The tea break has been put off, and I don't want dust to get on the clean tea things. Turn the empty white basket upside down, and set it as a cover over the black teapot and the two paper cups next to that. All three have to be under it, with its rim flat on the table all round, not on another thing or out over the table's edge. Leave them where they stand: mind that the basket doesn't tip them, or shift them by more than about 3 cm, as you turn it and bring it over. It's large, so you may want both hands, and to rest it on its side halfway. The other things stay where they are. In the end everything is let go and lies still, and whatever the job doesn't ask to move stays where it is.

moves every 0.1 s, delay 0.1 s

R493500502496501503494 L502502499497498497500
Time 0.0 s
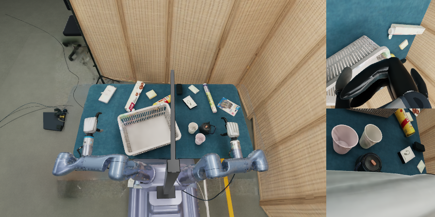C560 R607784373439565545503445583104e622721294 L396770374551570549494446584102e387707292

R486501505492502507494 L504504497494496495500
R479501508488502510492 L506505496491495493490
R476501510486503511494 L507507495489494491490
R474500511485503511492 L507508494488494490490
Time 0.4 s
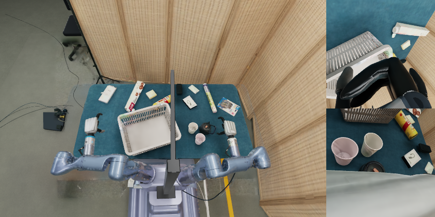C560 R599785375432563537512460591094e622714298 L399772372556570545483457589094e387702293

R474501512485503511494 L507509494488494490494
R473502512485503512492 L507509494488494491492
R472503512485503512494 L508510493488494490494
R472503512485502511492 L508510493488493490491
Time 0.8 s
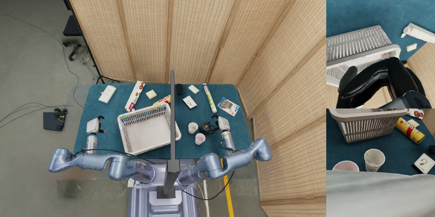C560 R589786379424559528520481596083e620705305 L402776370561569539471474592083e388696294

R471502513484502511494 L508511493488493490494
R471502513484502511491 L508510494488494490492
R470503514484502511494 L508511494488494490494
R470504513484503511492 L509511494488493490491
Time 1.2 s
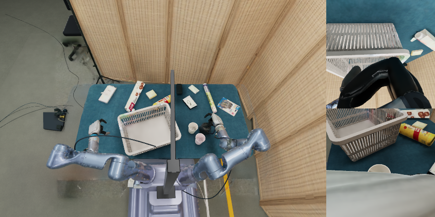C560 R577788384416552518525507597070e615696314 L405780367568565533460495591070e390689297

R470503514484503511494 L509511493488493490493
R471503513484502511491 L509511494488494490491
R472504513484502510494 L509511494488494490494
R472505512484502510492 L510511494488493489492
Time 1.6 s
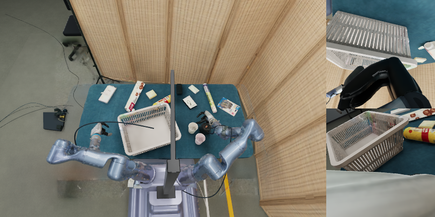C560 R564790390409540509525536590055e605689325 L409786364575559529451520585055e393683301

R470505511484502510493 L509511494488493489494
R470506510483502510495 L509511495487493489495
R471506510483503510500 L508511495487493489500
R472507508483503509500 L509511495487493489500
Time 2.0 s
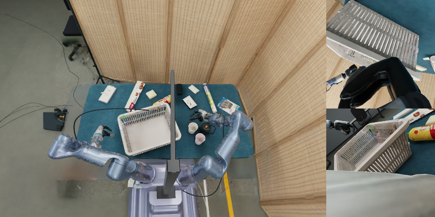C560 R554792394405530505522557579047e594687334 L412790362580553528448540575046e396680305

R472508507482502509500 L509511495487493489500
R473508506482501508500 L509510496487493489500
R475508504483501508500 L509510496487493489500
R476508501483501508500 L510509497487493488500
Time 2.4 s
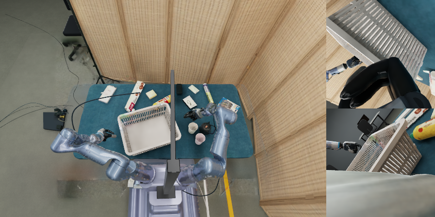C560 R543794398402518504517577561046e579690343 L415795360585545528449561560046e399678310

R478508500484501507500 L510508497488494489500
R485505499489500504500 L507505498492496493500
R488505497490501504500 L507505499493497494500
R490505498490502504500 L506505499492496493500
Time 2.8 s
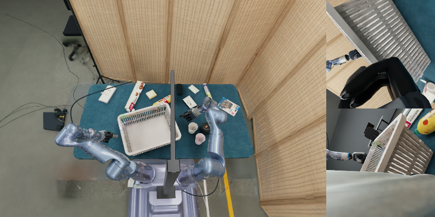C560 R535796399401510504511589545046e572701348 L417797359588537529453575547046e402678316

R491506497491501504500 L506504499493496494500
R493505497493500503500 L505503499494498495500
R494505497494500502500 L505503500496499496500
R494504497495500501500 L504502500497499497500
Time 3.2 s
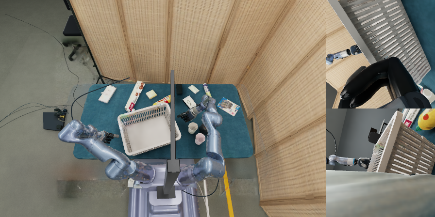C560 R531798399400505505506594534046e570713349 L419799360590532530458583537046e404679321

R494504496496500501500 L505502499497498498500
R494504496496501501500 L504502500497498498500
R496504497 L503502500498500498500
R499502498
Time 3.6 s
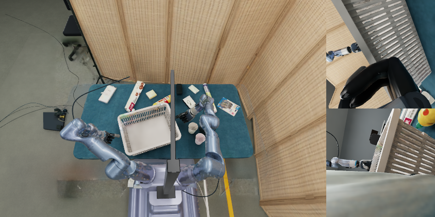C560 R528798398400504506505595529046e568719349 L420799360590531531459585534046e404680323

hold
hold
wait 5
R493501498 L507500502
R488501496 L513500504
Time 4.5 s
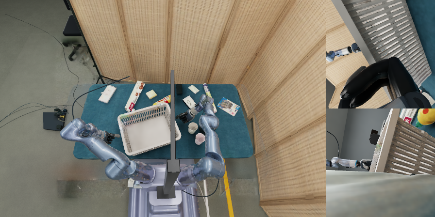C560 R528799397400504506506596528046e568719349 L421800360590531531460585533046e405680323

R487498498 L515500504
R492497500 L508500503
R493497500 L506500502
R492497500 L506500502
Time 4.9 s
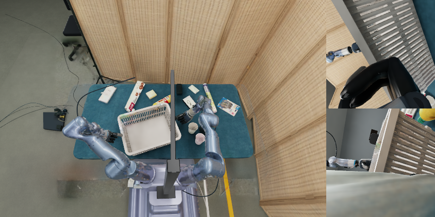C560 R524800396400505506506596528046e566714349 L425800361590530530460585534046e407680325

R491498500 L507500502
R492498499 L507500502
R492498499 L507500502
R493498500 L506500502
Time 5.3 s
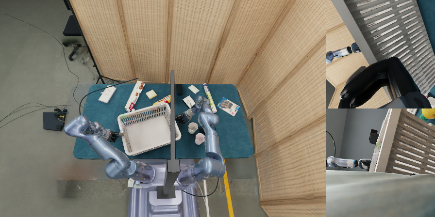C560 R522800395400504506506596528046e565712350 L428800362590530530460585534046e408679327

R495498501501500500460 L503500501500499500460
R497497501500500500460 L501501500500499500460
R498498502501499500488 L499501500500500501487
R498500501501500500491 L498501500500500501487
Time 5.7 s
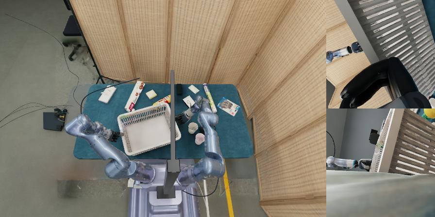C560 R521799394400505506506596528013e565711350 L430799363590530531460586533017e409679327

R498500501501500500491 L498500500500500501487
R499500502500500500491
R499500502
hold
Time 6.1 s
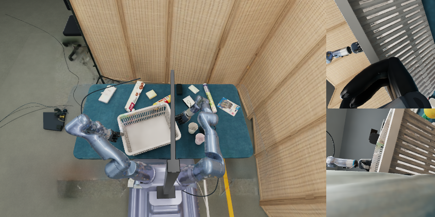C560 R521799395400505506506596528013e565711350 L430799363590530531460586533017e409679328

hold
hold
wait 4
R503486498504500502491 L502485500504501502490
R508471496508501504491 L506470501508502504490
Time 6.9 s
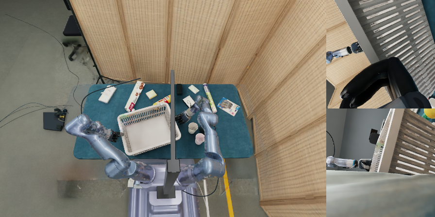C560 R521798394400504505505596529013e566709349 L430798362590531531460585533017e410678327

R515463504511504504492 L509464520511505506490
R518462515513506505493 L510467536513507506488
R518473517513507504494 L509475541513508505489
R515482514511506502494 L507484536511507504489
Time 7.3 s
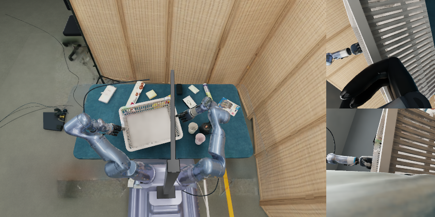C560 R527786395400498509502590543010e575694346 L434786370590532528458576548015e414669323

R512487512510505501494 L505489533510507503490
R511488510513505501494 L504491531514507502490
R510489507516506500494 L504492530517507502490
R509491500518506500494 L503493520518506501490
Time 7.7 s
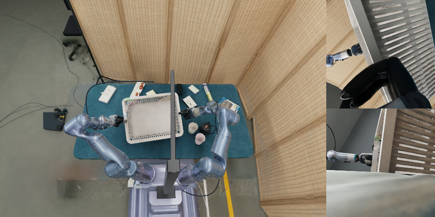C560 R531782398401494515503582557010e585690340 L437782383592532524461565565015e411671323

R507492493519506500494 L502494512519505501490
R506496480519505500494 L501497493520503501490
R505497473520503501494 L501498481521502501490
R504499470520502502494 L500500473520501501490
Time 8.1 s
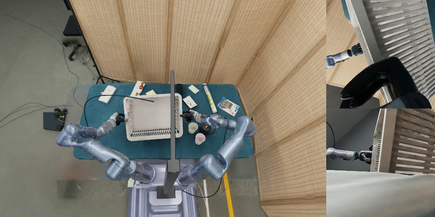C560 R534781392402490517507564577010e606699326 L438781383593527524465544583014e399682315

R504501471520502502494 L500501471521500501490
R503506471520502502494 L500507470521499501490
R503511472519502502494 L500511471520499501490
R503507484512501502494 L500507483512499501490
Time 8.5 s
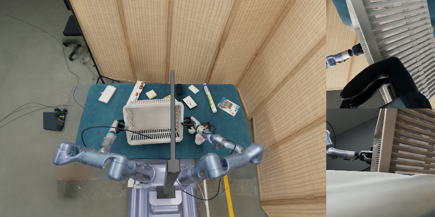C560 R535784378403483514506540591010e619727301 L439784371593521530466519592014e388702301

R503508489509501501494 L500507487510499500490
R503509489510501501494 L500509488511499500490
R502513487508501501494 L500512486509499501490
R502508491507501501494 L499507490508499501490
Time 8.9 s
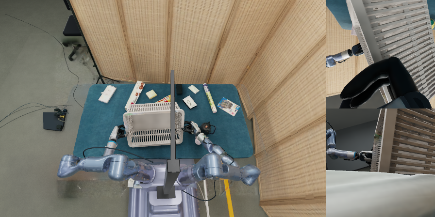C560 R535789371403480511506525597010e612746278 L440789363593518533466504594014e387718291

R502503496505501501494 L499502495506500500490
R502504497503501501494 L500502497505500500490
R503505497503501501494 L500503496504500500490
R503506497503501501494 L500504495504500500490
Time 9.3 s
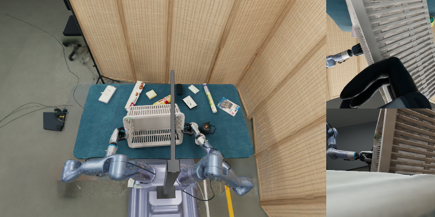C560 R535790369403478510506520598010e604753269 L440791361593516534466498594014e388725288

R503507497503501501494 L500505495504500500490
R503508496503501501494 L500505495503499500490
R503508496502501501494 L500506495503499500490
R503507497501502500494 L500505496
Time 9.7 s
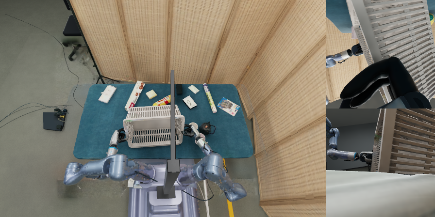C560 R535792367403477509505514599010e595759262 L440792360592514535465492593014e390729286

R503505499 L500503498
R503504500 L500502499
R503504501 L500502499
R503504501 L500502499
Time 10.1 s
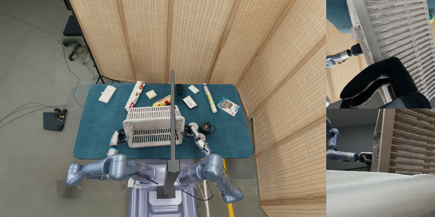C560 R535793367403476509506513599010e591760260 L440793359592514536465491593014e390731285

R503504501 L500502499
R503504501 L500502499
R503504501 L500502499
R503504501 L500502499
R503504500499500500532 L500502499499500500528
R503504500499500500532 L500502499499500500528
R503503501500501499519 L500502499499500500518
R499500500501500500506 L501500499500501500505
hold
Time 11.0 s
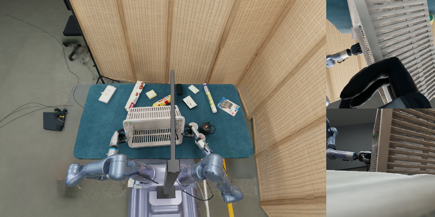C560 R536794367403477510507514599031e591760261 L440794359592514536465492593031e390731285

hold
hold
R511497502 L489501500
R522494504500500499500 L477502501
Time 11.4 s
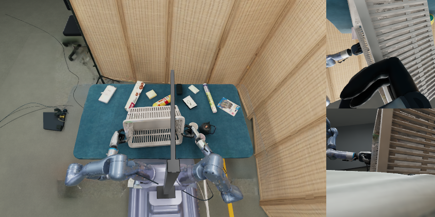C560 R537794367403476510507514599031e591760261 L439794359593513535465492593031e390729286

R526496508501500493505 L473504505495505504509
R521497511502499489505 L477506508490511506509
R513498514503499487506 L483507513488512507519
R508500515503499486505 L489509515488512507516
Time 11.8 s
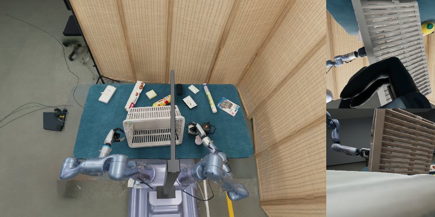C560 R546792371402485510508511599033e599756264 L430796361595520525475500597040e388720292

R503502515503499486506 L494508518489513506520
R501504516503499486506 L496510519489513507515
R498505517503499487507 L499510521488513507519
R496506518503498487505 L501510521488513507515
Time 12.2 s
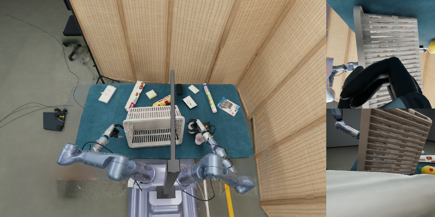C560 R547792378400504509509505599037e607751273 L428800368595530503491517598063e389709306

R494507519503498487500 L503509524489513507511
R494508521503499487500 L506510524489514507507
R492510522502500487500 L508511526489514507505
R491510522502500487500 L511512526489514507500
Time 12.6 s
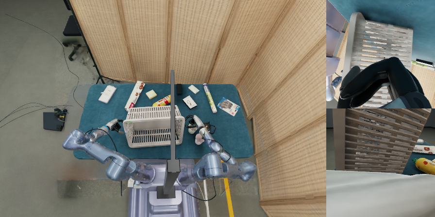C560 R544795386403522507507499600038e612746288 L429804378592536481506534594074e396704321

R494507513501500492500 L508508515494510505500
R495507511501500495500 L510506512496509504500
R494509512501500494500 L510507512493506503500
R491507512501499494500 L513504515495508502500
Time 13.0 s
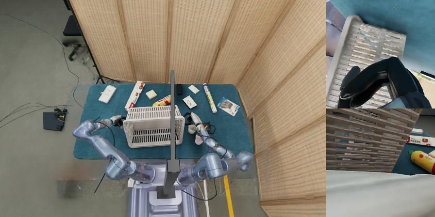C560 R542798392406533508507496600038e612745300 L432807385586538467514545588074e405705334

R492506510501499495500 L510504511496507502500
R496505506501500497500 L506504505498504502500
R495505504 L507502504498503501500
R495505504500500498500 L506502504498502500500
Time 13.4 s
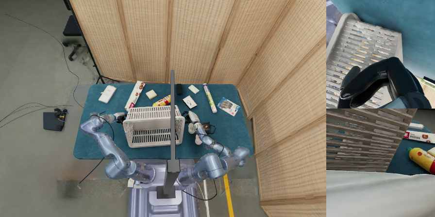C560 R539800396408538508506494600038e609745306 L435809389583539459519550585074e412708340

R495504504 L507501505499503500500
R495504503500500498500 L507501504498502500500
R496505504500500497500 L507501504498502501500
R495505504 L507502504498503501500
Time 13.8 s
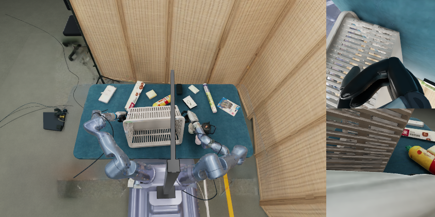C560 R537802397409541508506493600038e608746309 L437809392581538455521553582074e415710342

R497503502 L505501502
R498502500 L503500500
hold
hold
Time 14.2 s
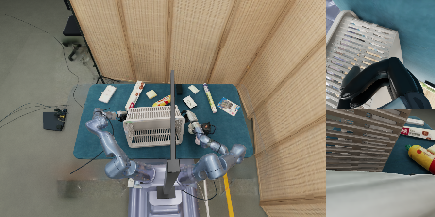C560 R536802398410542508506493600038e607747310 L438810392580538453522554582074e417711343

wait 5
R493500499 L508500501
R487500498 L514500501
R484499498500499501500 L515498502500500499500
R489499499 L509498503
R489498497500498501500 L510497501500500497500
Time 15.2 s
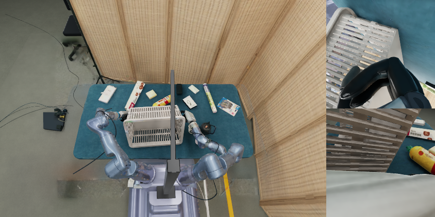C560 R533803398410542509506493600038e605748312 L441810392579539453522554581075e419710344

R486498495500496502500 L512496500500500496500
R484497493500496503500 L514495500500500496500
R481496492499495503500 L516494500500500495500
R479496491499495504500 L518493501500500494500
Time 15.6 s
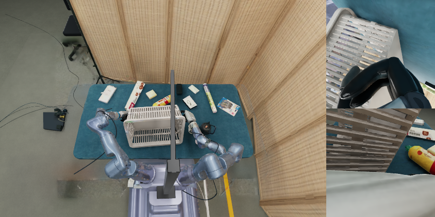C560 R533803398410543509507492599038e605748312 L442810392579539453521554581075e419709344

R477496490499494504500 L519493501500500494500
R478496490499494504500 L518493501500500494500
R478496491499494504500 L518493501500500494500
R478496491499494504500 L518493501500500494500
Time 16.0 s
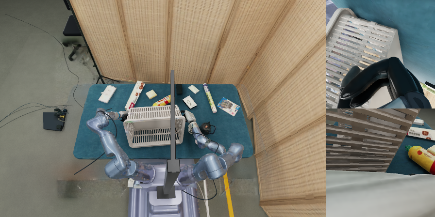C560 R533803398410543510507493599038e605748312 L442810392579539453521554582075e419709344

R478496490499494503500 L518493501499500494500
R478496490499494503500 L518493501499500494500
R478496491499494503500 L518493500500501494500
R478496491499494504500 L519493499500501494500
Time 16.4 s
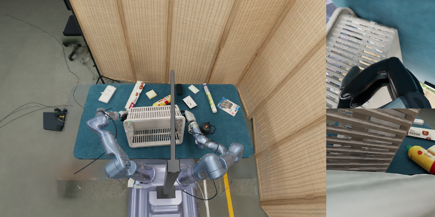C560 R533803398410543509507493599038e605748312 L441810393580539454521554582075e419710344

R478496490500494504500 L519493499500500494500
R478496490500494503500 L518493500499500494500
R479487491499495503500 L517484501499501494500
R481478492499495503500 L516476501500501495500
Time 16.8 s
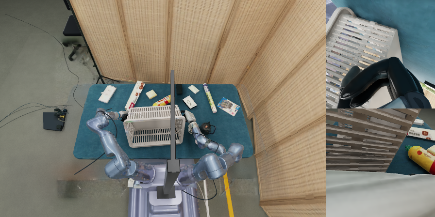C560 R533803398410543510507493599038e605747312 L442810393580539454521554582075e419709344

R481470493500496504500 L517469502500501494500
R481469493500496503500 L517468503500500493500
R481473493500495503500 L517472502499500493500
R482477493501495503500 L518477500499500493500
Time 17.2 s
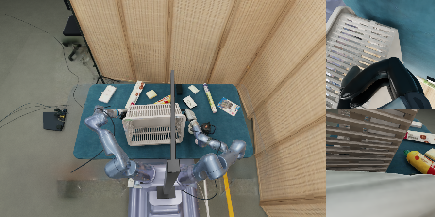C560 R533794398410543510508493599038e607742315 L441801393580538454521554582075e419702343

R482482492500495503500 L518481500499501493500
R481484493500495503500 L517483500499501493500
R481485493500495503500 L517484500500501494500
R481485493500495503500 L517484500500500494500
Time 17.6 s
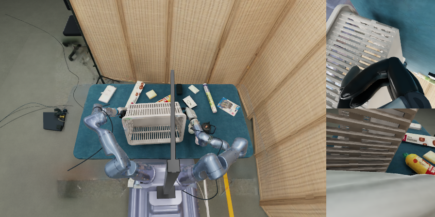C560 R533789397411544510508493599039e608738317 L442797393581536454522554581075e419699343

R482486493501496503500 L517485501501500494500
R481486493501495503500 L517485503502500494500
R481486494500495503500 L517482504506500493500
R482485494500495503500 L518479505510500493500
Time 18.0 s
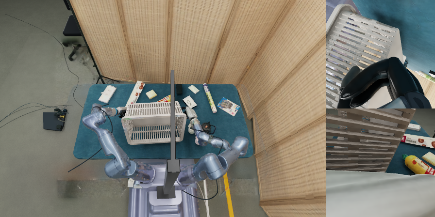C560 R533787397411545510508493599039e609736318 L442794393581537455523552583075e417696342

R482482494500496503500 L517475507513499492500
R482480494500496503500 L517472509516499492500
R481479495501495503500 L516469509518498492500
R482479495501495503500 L516468508519498491500
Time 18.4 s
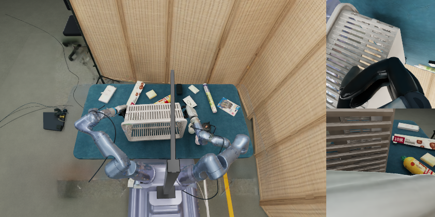C560 R533783398411545511509493599039e609733320 L442788395581545462524533591075e411692335

R482479495500495503500 L516467508520499490500
R482480495500496502500 L515468507520500490500
R482481495501496502500 L515469505520501491500
R482482494501496503500 L514470503520501491500
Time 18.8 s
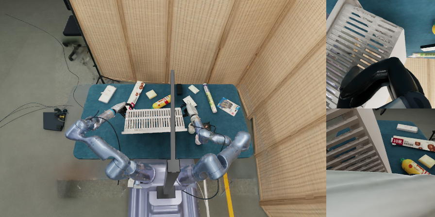C560 R533778398412546512510493599039e609728322 L442780397583550476524506597075e402693326

R485484493500495503500 L516471500520501491500
R487485492500495503500 L518475497520502492500
R501487492501496502500 L531478495519503492500
R513489490500496502500 L543481494517503493500
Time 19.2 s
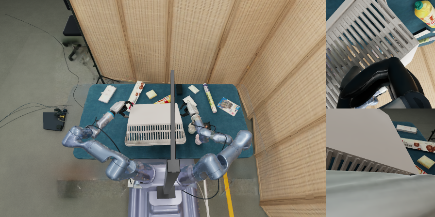C560 R535775398413547513511494599039e610725323 L444773397585552489525478594075e396698321

R500500500500500500500 L500500500500500500500
R500500500500500500500 L500500500500500500500
R505501498 L505499499505501502500
R510500500 L503499498
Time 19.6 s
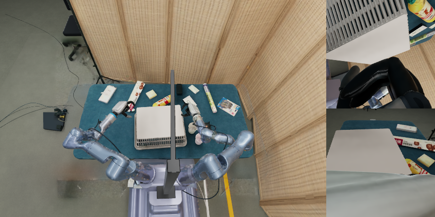C560 R538775397413547512511495599039e611723321 L448771396584553492527471592075e395701320

L495501501
R500498500
R500498500
R500498501
hold
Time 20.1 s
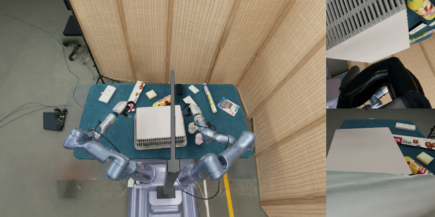C560 R539775397413547512511495599039e612722320 L448771396585553493527470592076e395702320

hold
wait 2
R508502505 L491502501503500498500
R517504509500498500500 L482504502505499497500
R523514513500497499500 L485515501508499496500
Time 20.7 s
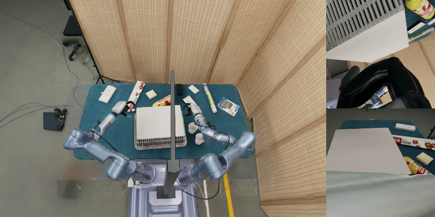C560 R541775398412547512511495599039e613722319 L446772397586551494526467591076e395706320

R522523513500496498500 L493522502511499494500
R516522509500497499500 L499520501508499495500
R507527505 L503522502506499496500
R501533504500498500500 L505528503505500497500
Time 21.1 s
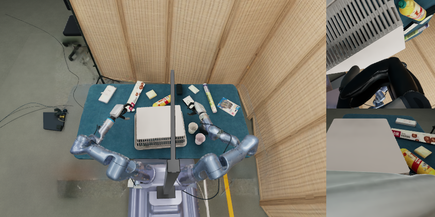C560 R549783404413548509507494600039e615724315 L442780398588547502522455587076e396722319

R499533502 L507530500503500497500
R497529500 L507525500
R494524499 L507521500
R493521498 L506518500
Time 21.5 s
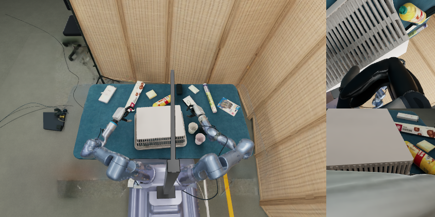C560 R549794405413548508506494600039e612734313 L444791398590544504520451585076e402737319

R495517498 L506514500
R497513498 L505510501
R497511499 L504508501
R496509499 L503507500
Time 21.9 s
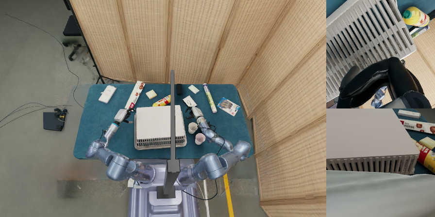C560 R548800405413548508506494600039e610740312 L445796398590544504520451585076e407744319

R496509498 L504507500
R496509498 L504506500
R497509498 L504506501
R497508499 L503506501
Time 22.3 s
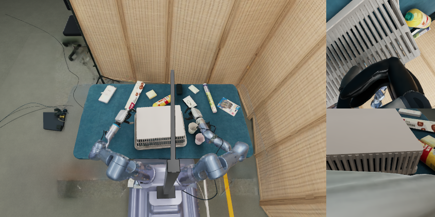C560 R547803405413548508506494600039e609743312 L446799398590544504520451585076e409747319

R498505499 L502503500
R498502499 L502501500
R498501499
R498501499
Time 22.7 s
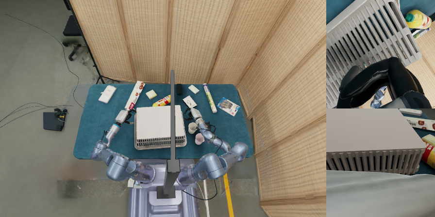C560 R546805405413548508506494600039e608744312 L447800399590544504520451585076e411749319

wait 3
R492500499500499500500 L507500500
R486499498 L512500500
R483499497 L512500500
R487500498 L507500500
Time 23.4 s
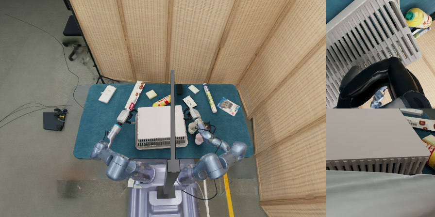C560 R544805405413549508506493600039e607744313 L449800399590544505520450585076e411748319

R484499495499497502500 L508500498500502500500
R481498494498495503500 L509500497500503499500
R479498493498495504500 L511500496500504499500
R478498492499494504500 L513500495500504499500
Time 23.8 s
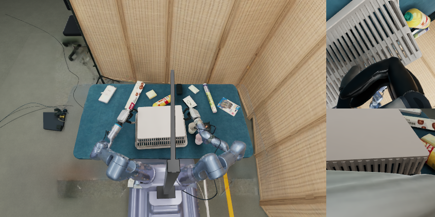C560 R543805405413549508506494600039e607744314 L450800399590543505520450584076e411748319

R500500500500500500500 L500500500500500500500
R500500500
hold
hold
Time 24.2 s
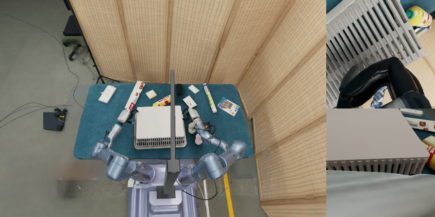C560 R542805404413548508506494600039e606744314 L451800399590543504520450584076e411748319

hold
R494500498500498501500 L504500499500501500500
R491500497499497501500 L507499499499502500500
R490500497499497501500 L507499498
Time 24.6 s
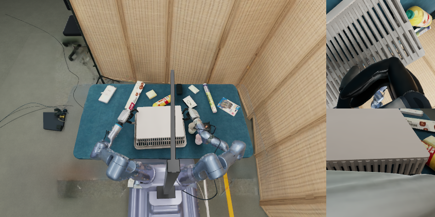C560 R542805405413548508505494600039e606744314 L451800399590543504520450584076e411748319

R487499496499497502500 L508499498
R484499494499496503500 L509499497500503499500
R484499494499496503500 L509499496500503498500
R482498493499495503500 L511498496500503498500
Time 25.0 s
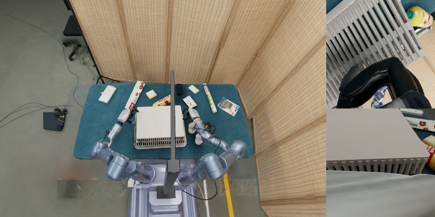C560 R542805405413549507505494600039e606743315 L451800399590544503521451584076e410747320

R479498492499495503500 L512498495500503498500
R479498492499495503500 L512498495500503498500
R480498492499495503500 L512498495500503498500
R480498492499495503500 L512498495500503498500
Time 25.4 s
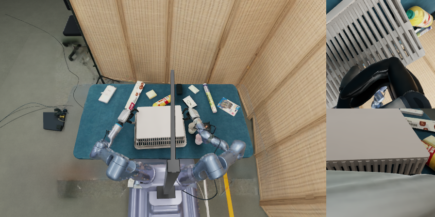C560 R542805405413549507505494600039e606743315 L451800399590544503521451584076e410747320

R479498492499495503500 L512498495500503498500
R479498492499495503500 L512498495500503498500
R480498492499495504500 L512498495499503498500
R479498492499495504500 L512498495499503498500
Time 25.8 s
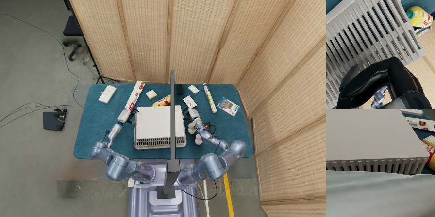C560 R542805405413549508505494600039e606743315 L451800399590544503521451584076e410747320

R479498492499495503500 L511498496500503498500
R479498492498495503500 L511498496500503498500
R479498492498495504500 L511498496500503498500
R479498492499495504500 L511498496500503498500
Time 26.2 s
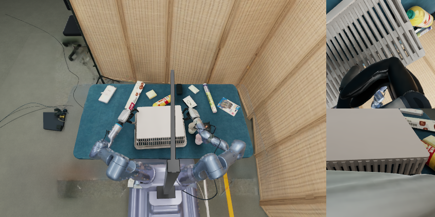C560 R542805405413549508505494600039e606743315 L451800399590544503521451585076e410747320

R479498492499495503500 L511498496500503498500
R479498492499495503500 L511498496500503498500
R479498492499495504500 L511498496500503498500
R480495492499495504500 L511495496500503498500
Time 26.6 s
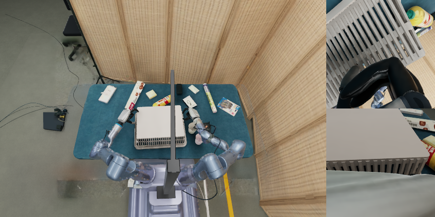C560 R542805405413549508505494600039e606743315 L451800399590544503521451585076e410746320

R481492493499495503500 L510492496500503498500
R482486493499496503500 L509486497500503498500
R481480495500496503500 L508480498501502498500
R482475495500496503500 L508474499501502497500
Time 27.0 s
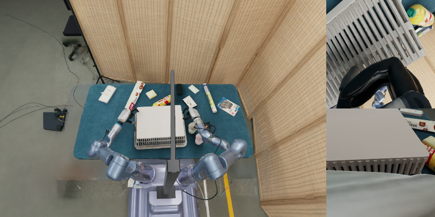C560 R542802405413549507506495600039e608741316 L451798399590544502522452585076e407743320

R482472494500495503500 L508470500500502497500
R481468494500495503500 L508466500
R482467494500495503500 L508464500500502497500
R482466494500495503500 L507463500500502497500
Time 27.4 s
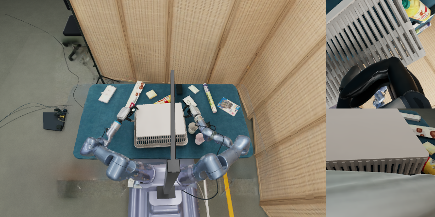C560 R542792405413549507505494600039e610732319 L451788398590544502522453586076e401733321

R482465495500496503500 L508463501
R482466495500496503500 L508464501
R482468495500495503500 L508467500500501498500
R482472495500495503500 L508471500
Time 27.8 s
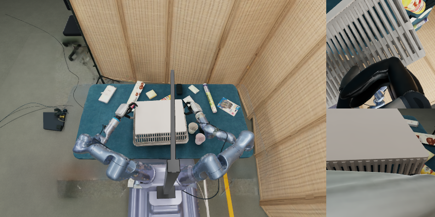C560 R542781405413549507506495600039e612722321 L451777399590544501522454586076e397721321

R482475495500496503500 L508474501501502497500
R483482494500496503500 L508480500501502497500
R483486495500495503500 L508484500501502497500
R483490495500495503500 L508488500501502498500
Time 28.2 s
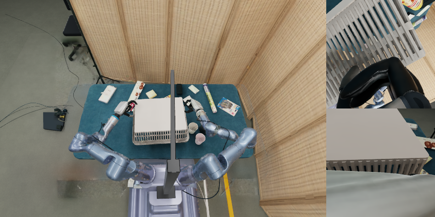C560 R542775405413549507505495600039e612715322 L451770399590544501521455587076e395714321

R482492495501496503500 L508490500501502498500
R483494494500496503500 L508492500501502498500
R483495494500496503500 L508492500502502497500
R483495495500495503500 L508492499502502497500
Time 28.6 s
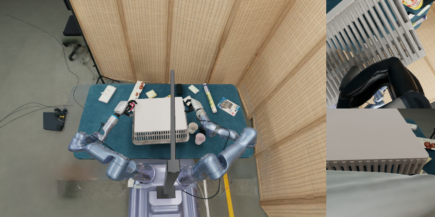C560 R542774405413549507505495600039e612714322 L451770399590544500522455587076e395713321

R483495495500495503500 L508492499501501498500
R483495495500496503500 L508492499501501498500
R483494494500496503500 L508492499501502497500
R483494494500496503500 L508492499502502497500
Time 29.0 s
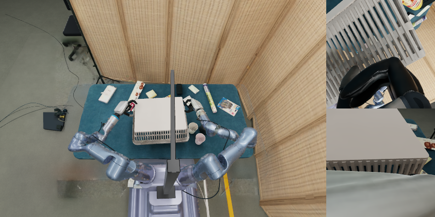C560 R542774405413549507505495600039e612714322 L451770399590544501521455587076e395713321

R483495494500495503500 L508492499502502497500
R483495495500495503500 L509492499502502498500
R483495495500495503500 L509492499501502498500
R483495494500496503500 L509492499501502497500
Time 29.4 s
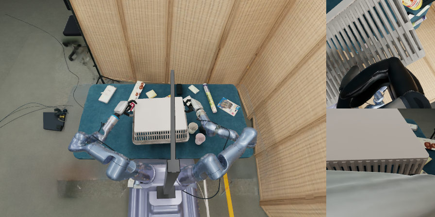C560 R542774405413549507505495600039e612714322 L451770399590544501521455587076e395714321

R483495494500496503500 L509492499501502497500
R483495494500496503500 L509492499502502497500
R483495495500495503500 L509492499502502497500
R483495494500495503500 L508491499502502498500
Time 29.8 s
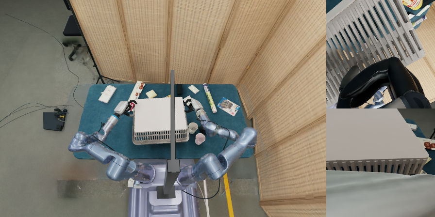C560 R542774405413549507505495600039e612714322 L451770399590544501521455587076e395714321

R483495494500495503500 L508491499501502498500
R483495494500496503500 L508491499501502497500
R483495494500496503500 L509492499501502497500
R483495494500496503500 L509492499502502498500
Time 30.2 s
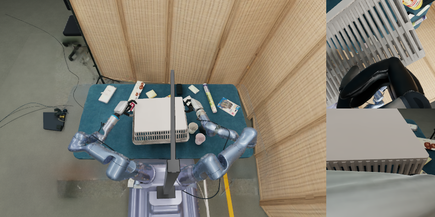C560 R542774405413549507505495600039e612714322 L451770399590544501521455587076e395713321

R483495494500496503500 L509493499502502498500
R483495495500496503500 L509492499501502497500
R483496495500495503500 L509492499501502497500
R483496494500495503500 L508492499502502497500
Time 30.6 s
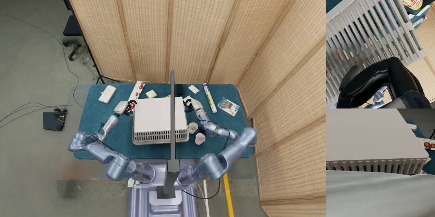C560 R542774405413549508506494600039e612714322 L451770399590544501521455587076e395713321

R483496494500495503500 L508492499502502498500
R483496494500496503500 L508492499501502498500
R483496494499496503500 L508492499501502497500
R483496494499496503500 L509492499501502497500
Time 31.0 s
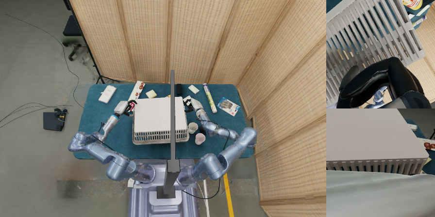C560 R542774405413549507505494600039e612714322 L451770399590544501521455587076e395713321

R483495494500495503500 L509492499502502498500
R484495494500495503500 L509492499502502498500
R484495494500496503500 L509492499501502497500
R484495495500496503500 L509492499501502497500
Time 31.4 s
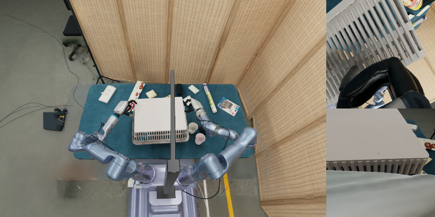C560 R542774405413549507505495600039e612714322 L451770399590544501521455587076e395714321

R484495495500496503500 L509492499501502497500
R484496495500496503500 L509492499502502497500
R484496494500496503500 L510492499502502497500
R486496494500496503500 L512492498501502498500
R488496493500496503500 L514492498501502498500
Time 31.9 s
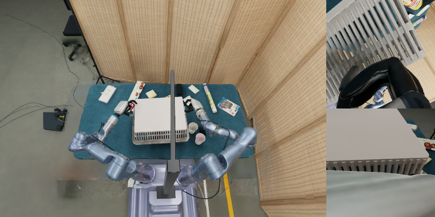C560 R542774405413549507505494600039e612714322 L452770399590544501521455587076e395714321

R492496493500496503500 L516491499502502497500
R495495493500495503500 L518490499502502497500
R500495493500496503500 L523491498501502497500
R503495493500496502500 L526492497501502497500
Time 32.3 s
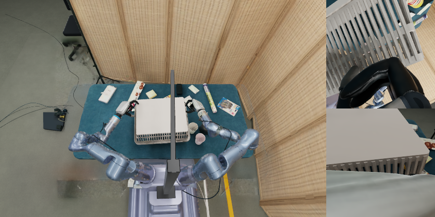C560 R545774404413548507505495600040e614713319 L455770398590544500522455587076e396714321

R506495492500497502500 L529492497501502497500
R508495492500497502500 L531492497501502497500
R509496492500496503500 L532491496501502497500
R509496492500496503500 L532492496501502497500
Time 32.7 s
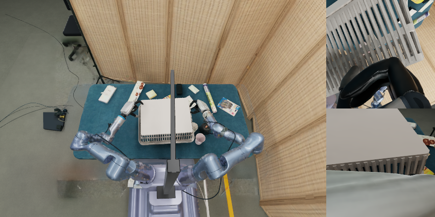C560 R554774402413548507506495600040e618712313 L464770398589545500522455586076e397715323

R509496492500497502500 L532492496501502497500
R509496492500497502500 L532492496501502497500
R509496492500496502500 L532492496500503497500
R509497492499496502500 L532492495500503497500
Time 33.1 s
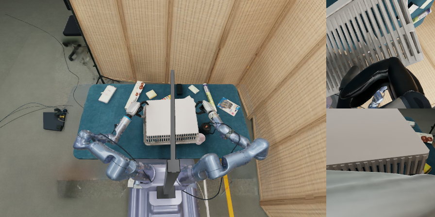C560 R564774401413548508506495600040e621711304 L474770397589545500523455586076e399718325

R509497493499497503500 L532492495501502497500
R510497493500497503500 L532493495500502497500
R509497493500497503500 L532492495500502497500
R509497492500497503500 L531493495500502497500
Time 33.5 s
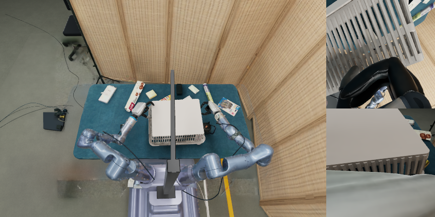C560 R573774400413548508506495600040e622712298 L483770396589545499524454586076e402721328

R509497492499497503500 L531493495500502497500
R509498493499497503500 L531493495500502497500
R509498493500497503500 L531493495500502497500
R509498493500497503500 L531493494500503497500
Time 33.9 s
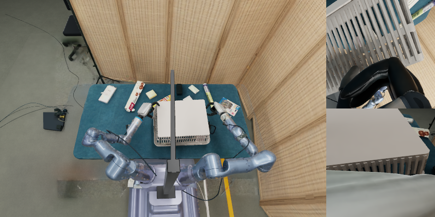C560 R583773398413548509507494600040e623715292 L493770395589545499524454586076e406725331

R509498493499497503500 L531493494500503497500
R509497494499497503500 L531493494501502498500
R510497494500498503500 L532493494500502497500
R509498494500498503500 L531493494500502497500
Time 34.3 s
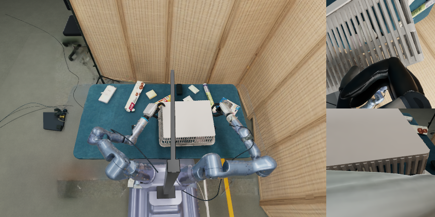C560 R594773397413548509508494600040e623719287 L504770394590544498525454585077e412729335

R509498494499497503500 L531493494500502498500
R508497494499497503500 L530494494500502498500
R509497494500497503500 L530494493500502497500
R509498494500497504500 L530494494500503497500
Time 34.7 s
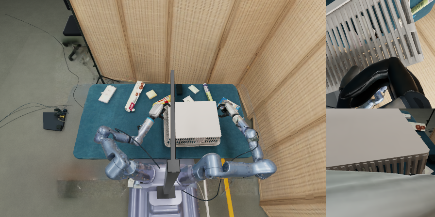C560 R602773395413549510508495600040e623722285 L512770393590544498525454585077e418733337

R508497494500497504500 L530494494500503498500
R506496495500497504500 L528494495
R499496497500497504500 L520495495
R496496498501497504500 L516495496
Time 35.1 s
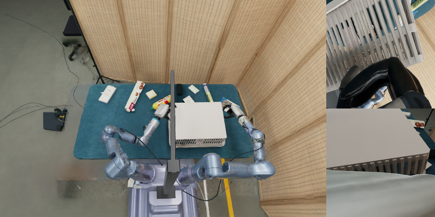C560 R611774393414549510508495600040e622724284 L521769392590544497526454585077e424736340

R495495499501497504500 L516495497
R496495499500497504500 L517495496
R491495500501497504500 L512495496
R490494500501497504500 L510495496
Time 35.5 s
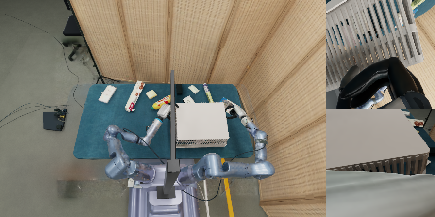C560 R615774393413549510509495599040e622725285 L525769391590544497526454585077e428737341

R491495499501497504500 L512496496
R493495499501496503500 L513496496
R490495500501496504500 L511495496
R489495501501497504500 L509495497
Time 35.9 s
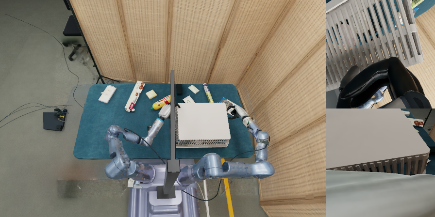C560 R618774392413549510509495599040e622726285 L528769391590544497526454585077e430738341

R490495501501497504500 L510496497
R489494501500497504500 L509496497
R487494501500497503500 L507495497
R486495501501496503500 L506495497
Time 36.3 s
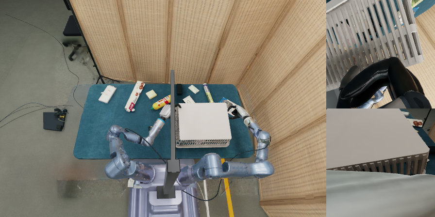C560 R619774392413549511509495599040e622726286 L529769391590544497526454585077e431738341

R486496501501496503500 L506496496
R486495501501497504500 L506496496
R485495501501497503500 L505496497
R485495501501497503500 L505496497
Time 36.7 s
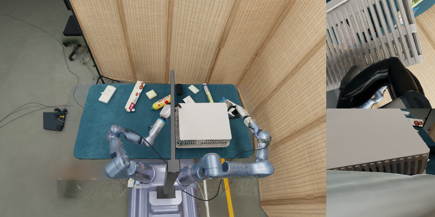C560 R619774392413549510509495599040e622726286 L529769391590544497525454585077e431738341

R486495500501497504500 L506496496
R486495500500496504500 L506496496
R486495500500496504500 L506496496
R485495501501497503500 L506496496
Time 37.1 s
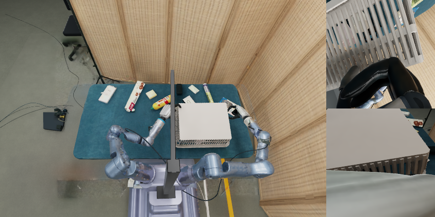C560 R619774392413549510509495599040e622726286 L529769391590544497525454585077e431738341

R486495500501497503500 L506496496
R486496500501497503500 L506496496
R486496500501497503500 L506496496
R486496500500497504500 L506496496
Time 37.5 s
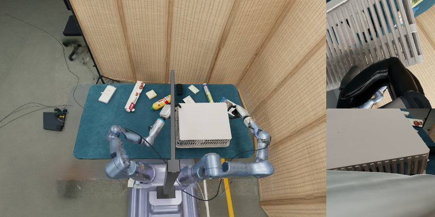C560 R619774392413549510509495599040e622726286 L529769391590544497525454585077e431738341

R486495501500496504500 L506496496
R486495501501496503500 L506496496
R486495501501497503500 L506496496
R486495500501497503500 L506496496
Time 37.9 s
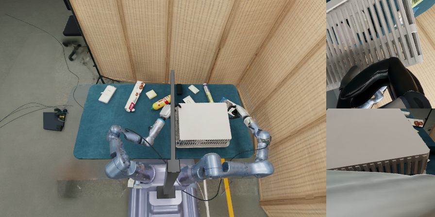C560 R619774392413549510509495600040e622726286 L529769391590544497525454585077e431738341

R486496500501497503500 L506496496
R486496500501497503500 L506496496
R486495501501497503500 L506496496
R486495501500497503500 L506496496
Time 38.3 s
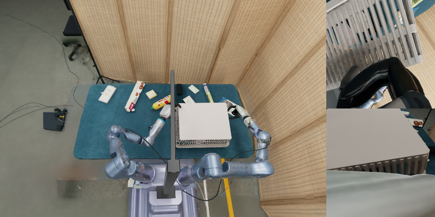C560 R619774392413549510509495599040e622726286 L529769391590544497525454585077e431738341

R486495501500497504500 L506496496
R486496501501496503500 L506496496
R486496500501496503500 L506496496
R486495500501497504500 L506496496
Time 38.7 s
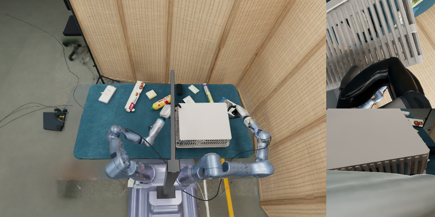C560 R619774392413549510509495599040e622726286 L529769391590544497525454585077e431738341

R486495501501497504500 L506496496
R486495501501497503500 L506496496
R485499501499497503500 L507499497498502498500
R484502501496497503500 L508502498496502498500
R484510502494496503500 L508510498493502499500
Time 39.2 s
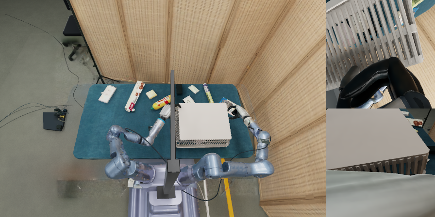C560 R619775392413549510510497599040e622726287 L529770392590543497525455586077e431738341

R484515502493496503500 L510515498492503499500
R484522501492496504500 L510522497491503498500
R484526502492496504500 L509526497492502498500
R482529501494496504500 L508528495494502499500
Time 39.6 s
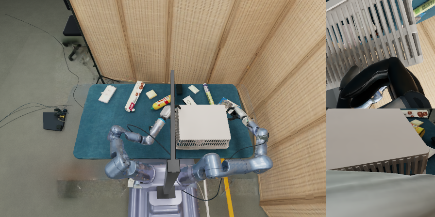C560 R620783393413550505510507599040e622725292 L530778393590542492525464590077e432739341

R482527500496496504500 L507527495495503499500
R482516500498497504500 L508515495497503499500
R482512501499497504500 L507512495
R482513502500497504500 L508513494
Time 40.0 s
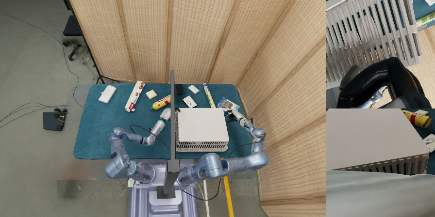C560 R620793393414551502510512599040e620729297 L530788394590542490525469592077e434743340

R482513502501496505500 L507514493
R482505502501496505500 L508506494
R482502503501497505500 L507504495
R482502503501497505500 L507505495
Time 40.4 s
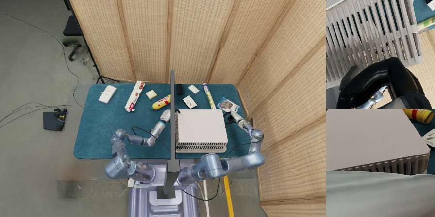C560 R620799393414551502509513599040e618733299 L530793393590542490525469592077e436746338

R482503502501497505500 L507506494
R482502503501497505500 L507505494e508500502
R481502503501497505500 L507504495e509499503
R482502503501497505500 L507505495
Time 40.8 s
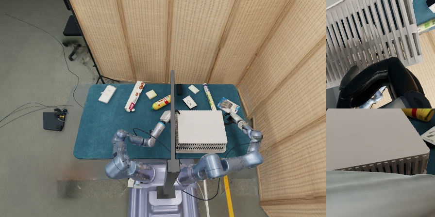C560 R620802392414551502510513599040e617735300 L530796394590542490525469592077e438747338

R482501503501496505500 L507504494
R482499503501496504500 L507502493
R481498502501497504500 L507502493
R481498501501497504500 L507502493
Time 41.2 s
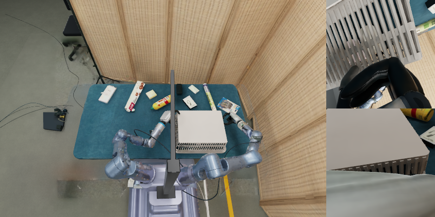C560 R620803393413550502510512599040e616736301 L530797394591541490525468591077e439747338

R481499501500496504500 L507502493
R481499501500496504500 L507502493
R481499500500496504500 L507502493
R481499500500496504500 L507502493
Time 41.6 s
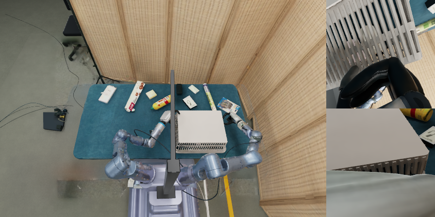C560 R620803393413550503510512599040e616736301 L530797394591541490524468591077e439747338

R481499500500496504500 L507502493
R486499500500497503500 L505501495499502500500
R491499500500498502500 L503501497499501500500
R494499500 L502500498
R497500500500499501500 L501500499500500500500
R504497500 L494497499
R511494500 L486494499
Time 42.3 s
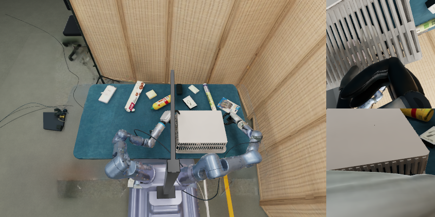C560 R620803393413550502509512599040e616736302 L530797393591541490525468591077e438746338

R520482500500500501534 L477484501500500500513
R525472500500500500534 L471475503500499500513e473476508
R522463499501501500540 L475467502500498500517e474472508
R515460496501501500530 L480464500500498501513
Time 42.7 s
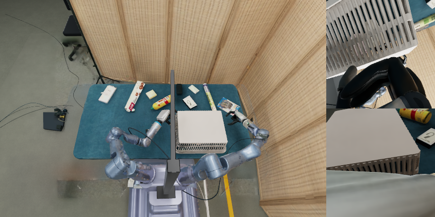C560 R627795393413549501509513599075e616732308 L523789392591541488526468591088e430740340

R512468494501500499517 L487468499500499500507
R511476494500500499506 L489475501
R504488496 L493487501
R503496499 L496496503
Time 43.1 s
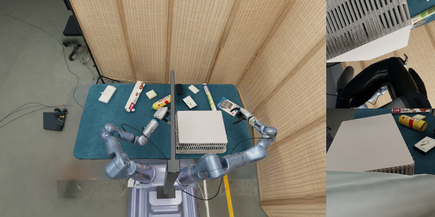C560 R631784391413549502508512599096e619725305 L519778390590541488526468591095e424732341

R502500499 L497500503
L497500503
L497500503
R502501499 L497500503
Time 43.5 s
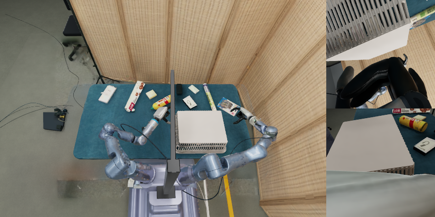C560 R631783391413549501508512599096e619725305 L519777390590541489526468591095e423732341

L498500503
L499500502
hold
hold
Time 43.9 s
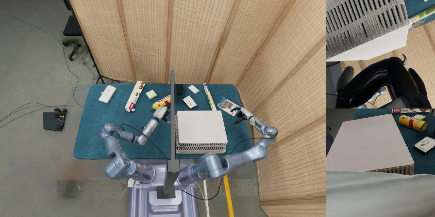C560 R631783391413549502509512599096e619725305 L518777391591541489525468591095e423732341

hold
hold
hold
hold
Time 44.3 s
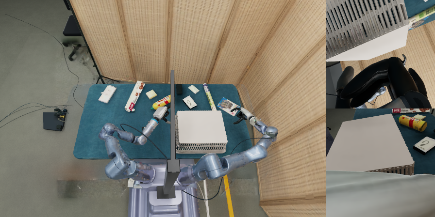C560 R631783391413549502509512599096e619725305 L518777391591541489525468591095e423732341

hold
hold
hold
hold
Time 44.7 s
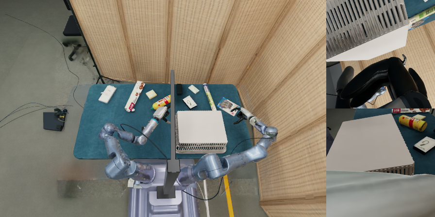C560 R631783391413549502509512599096e619725305 L518777391591541490525468591095e423732341

hold
hold
hold
hold
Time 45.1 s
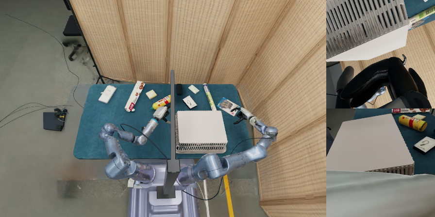C560 R631783391413549502509512599096e619725305 L518777391591541490525468591095e423732341

done
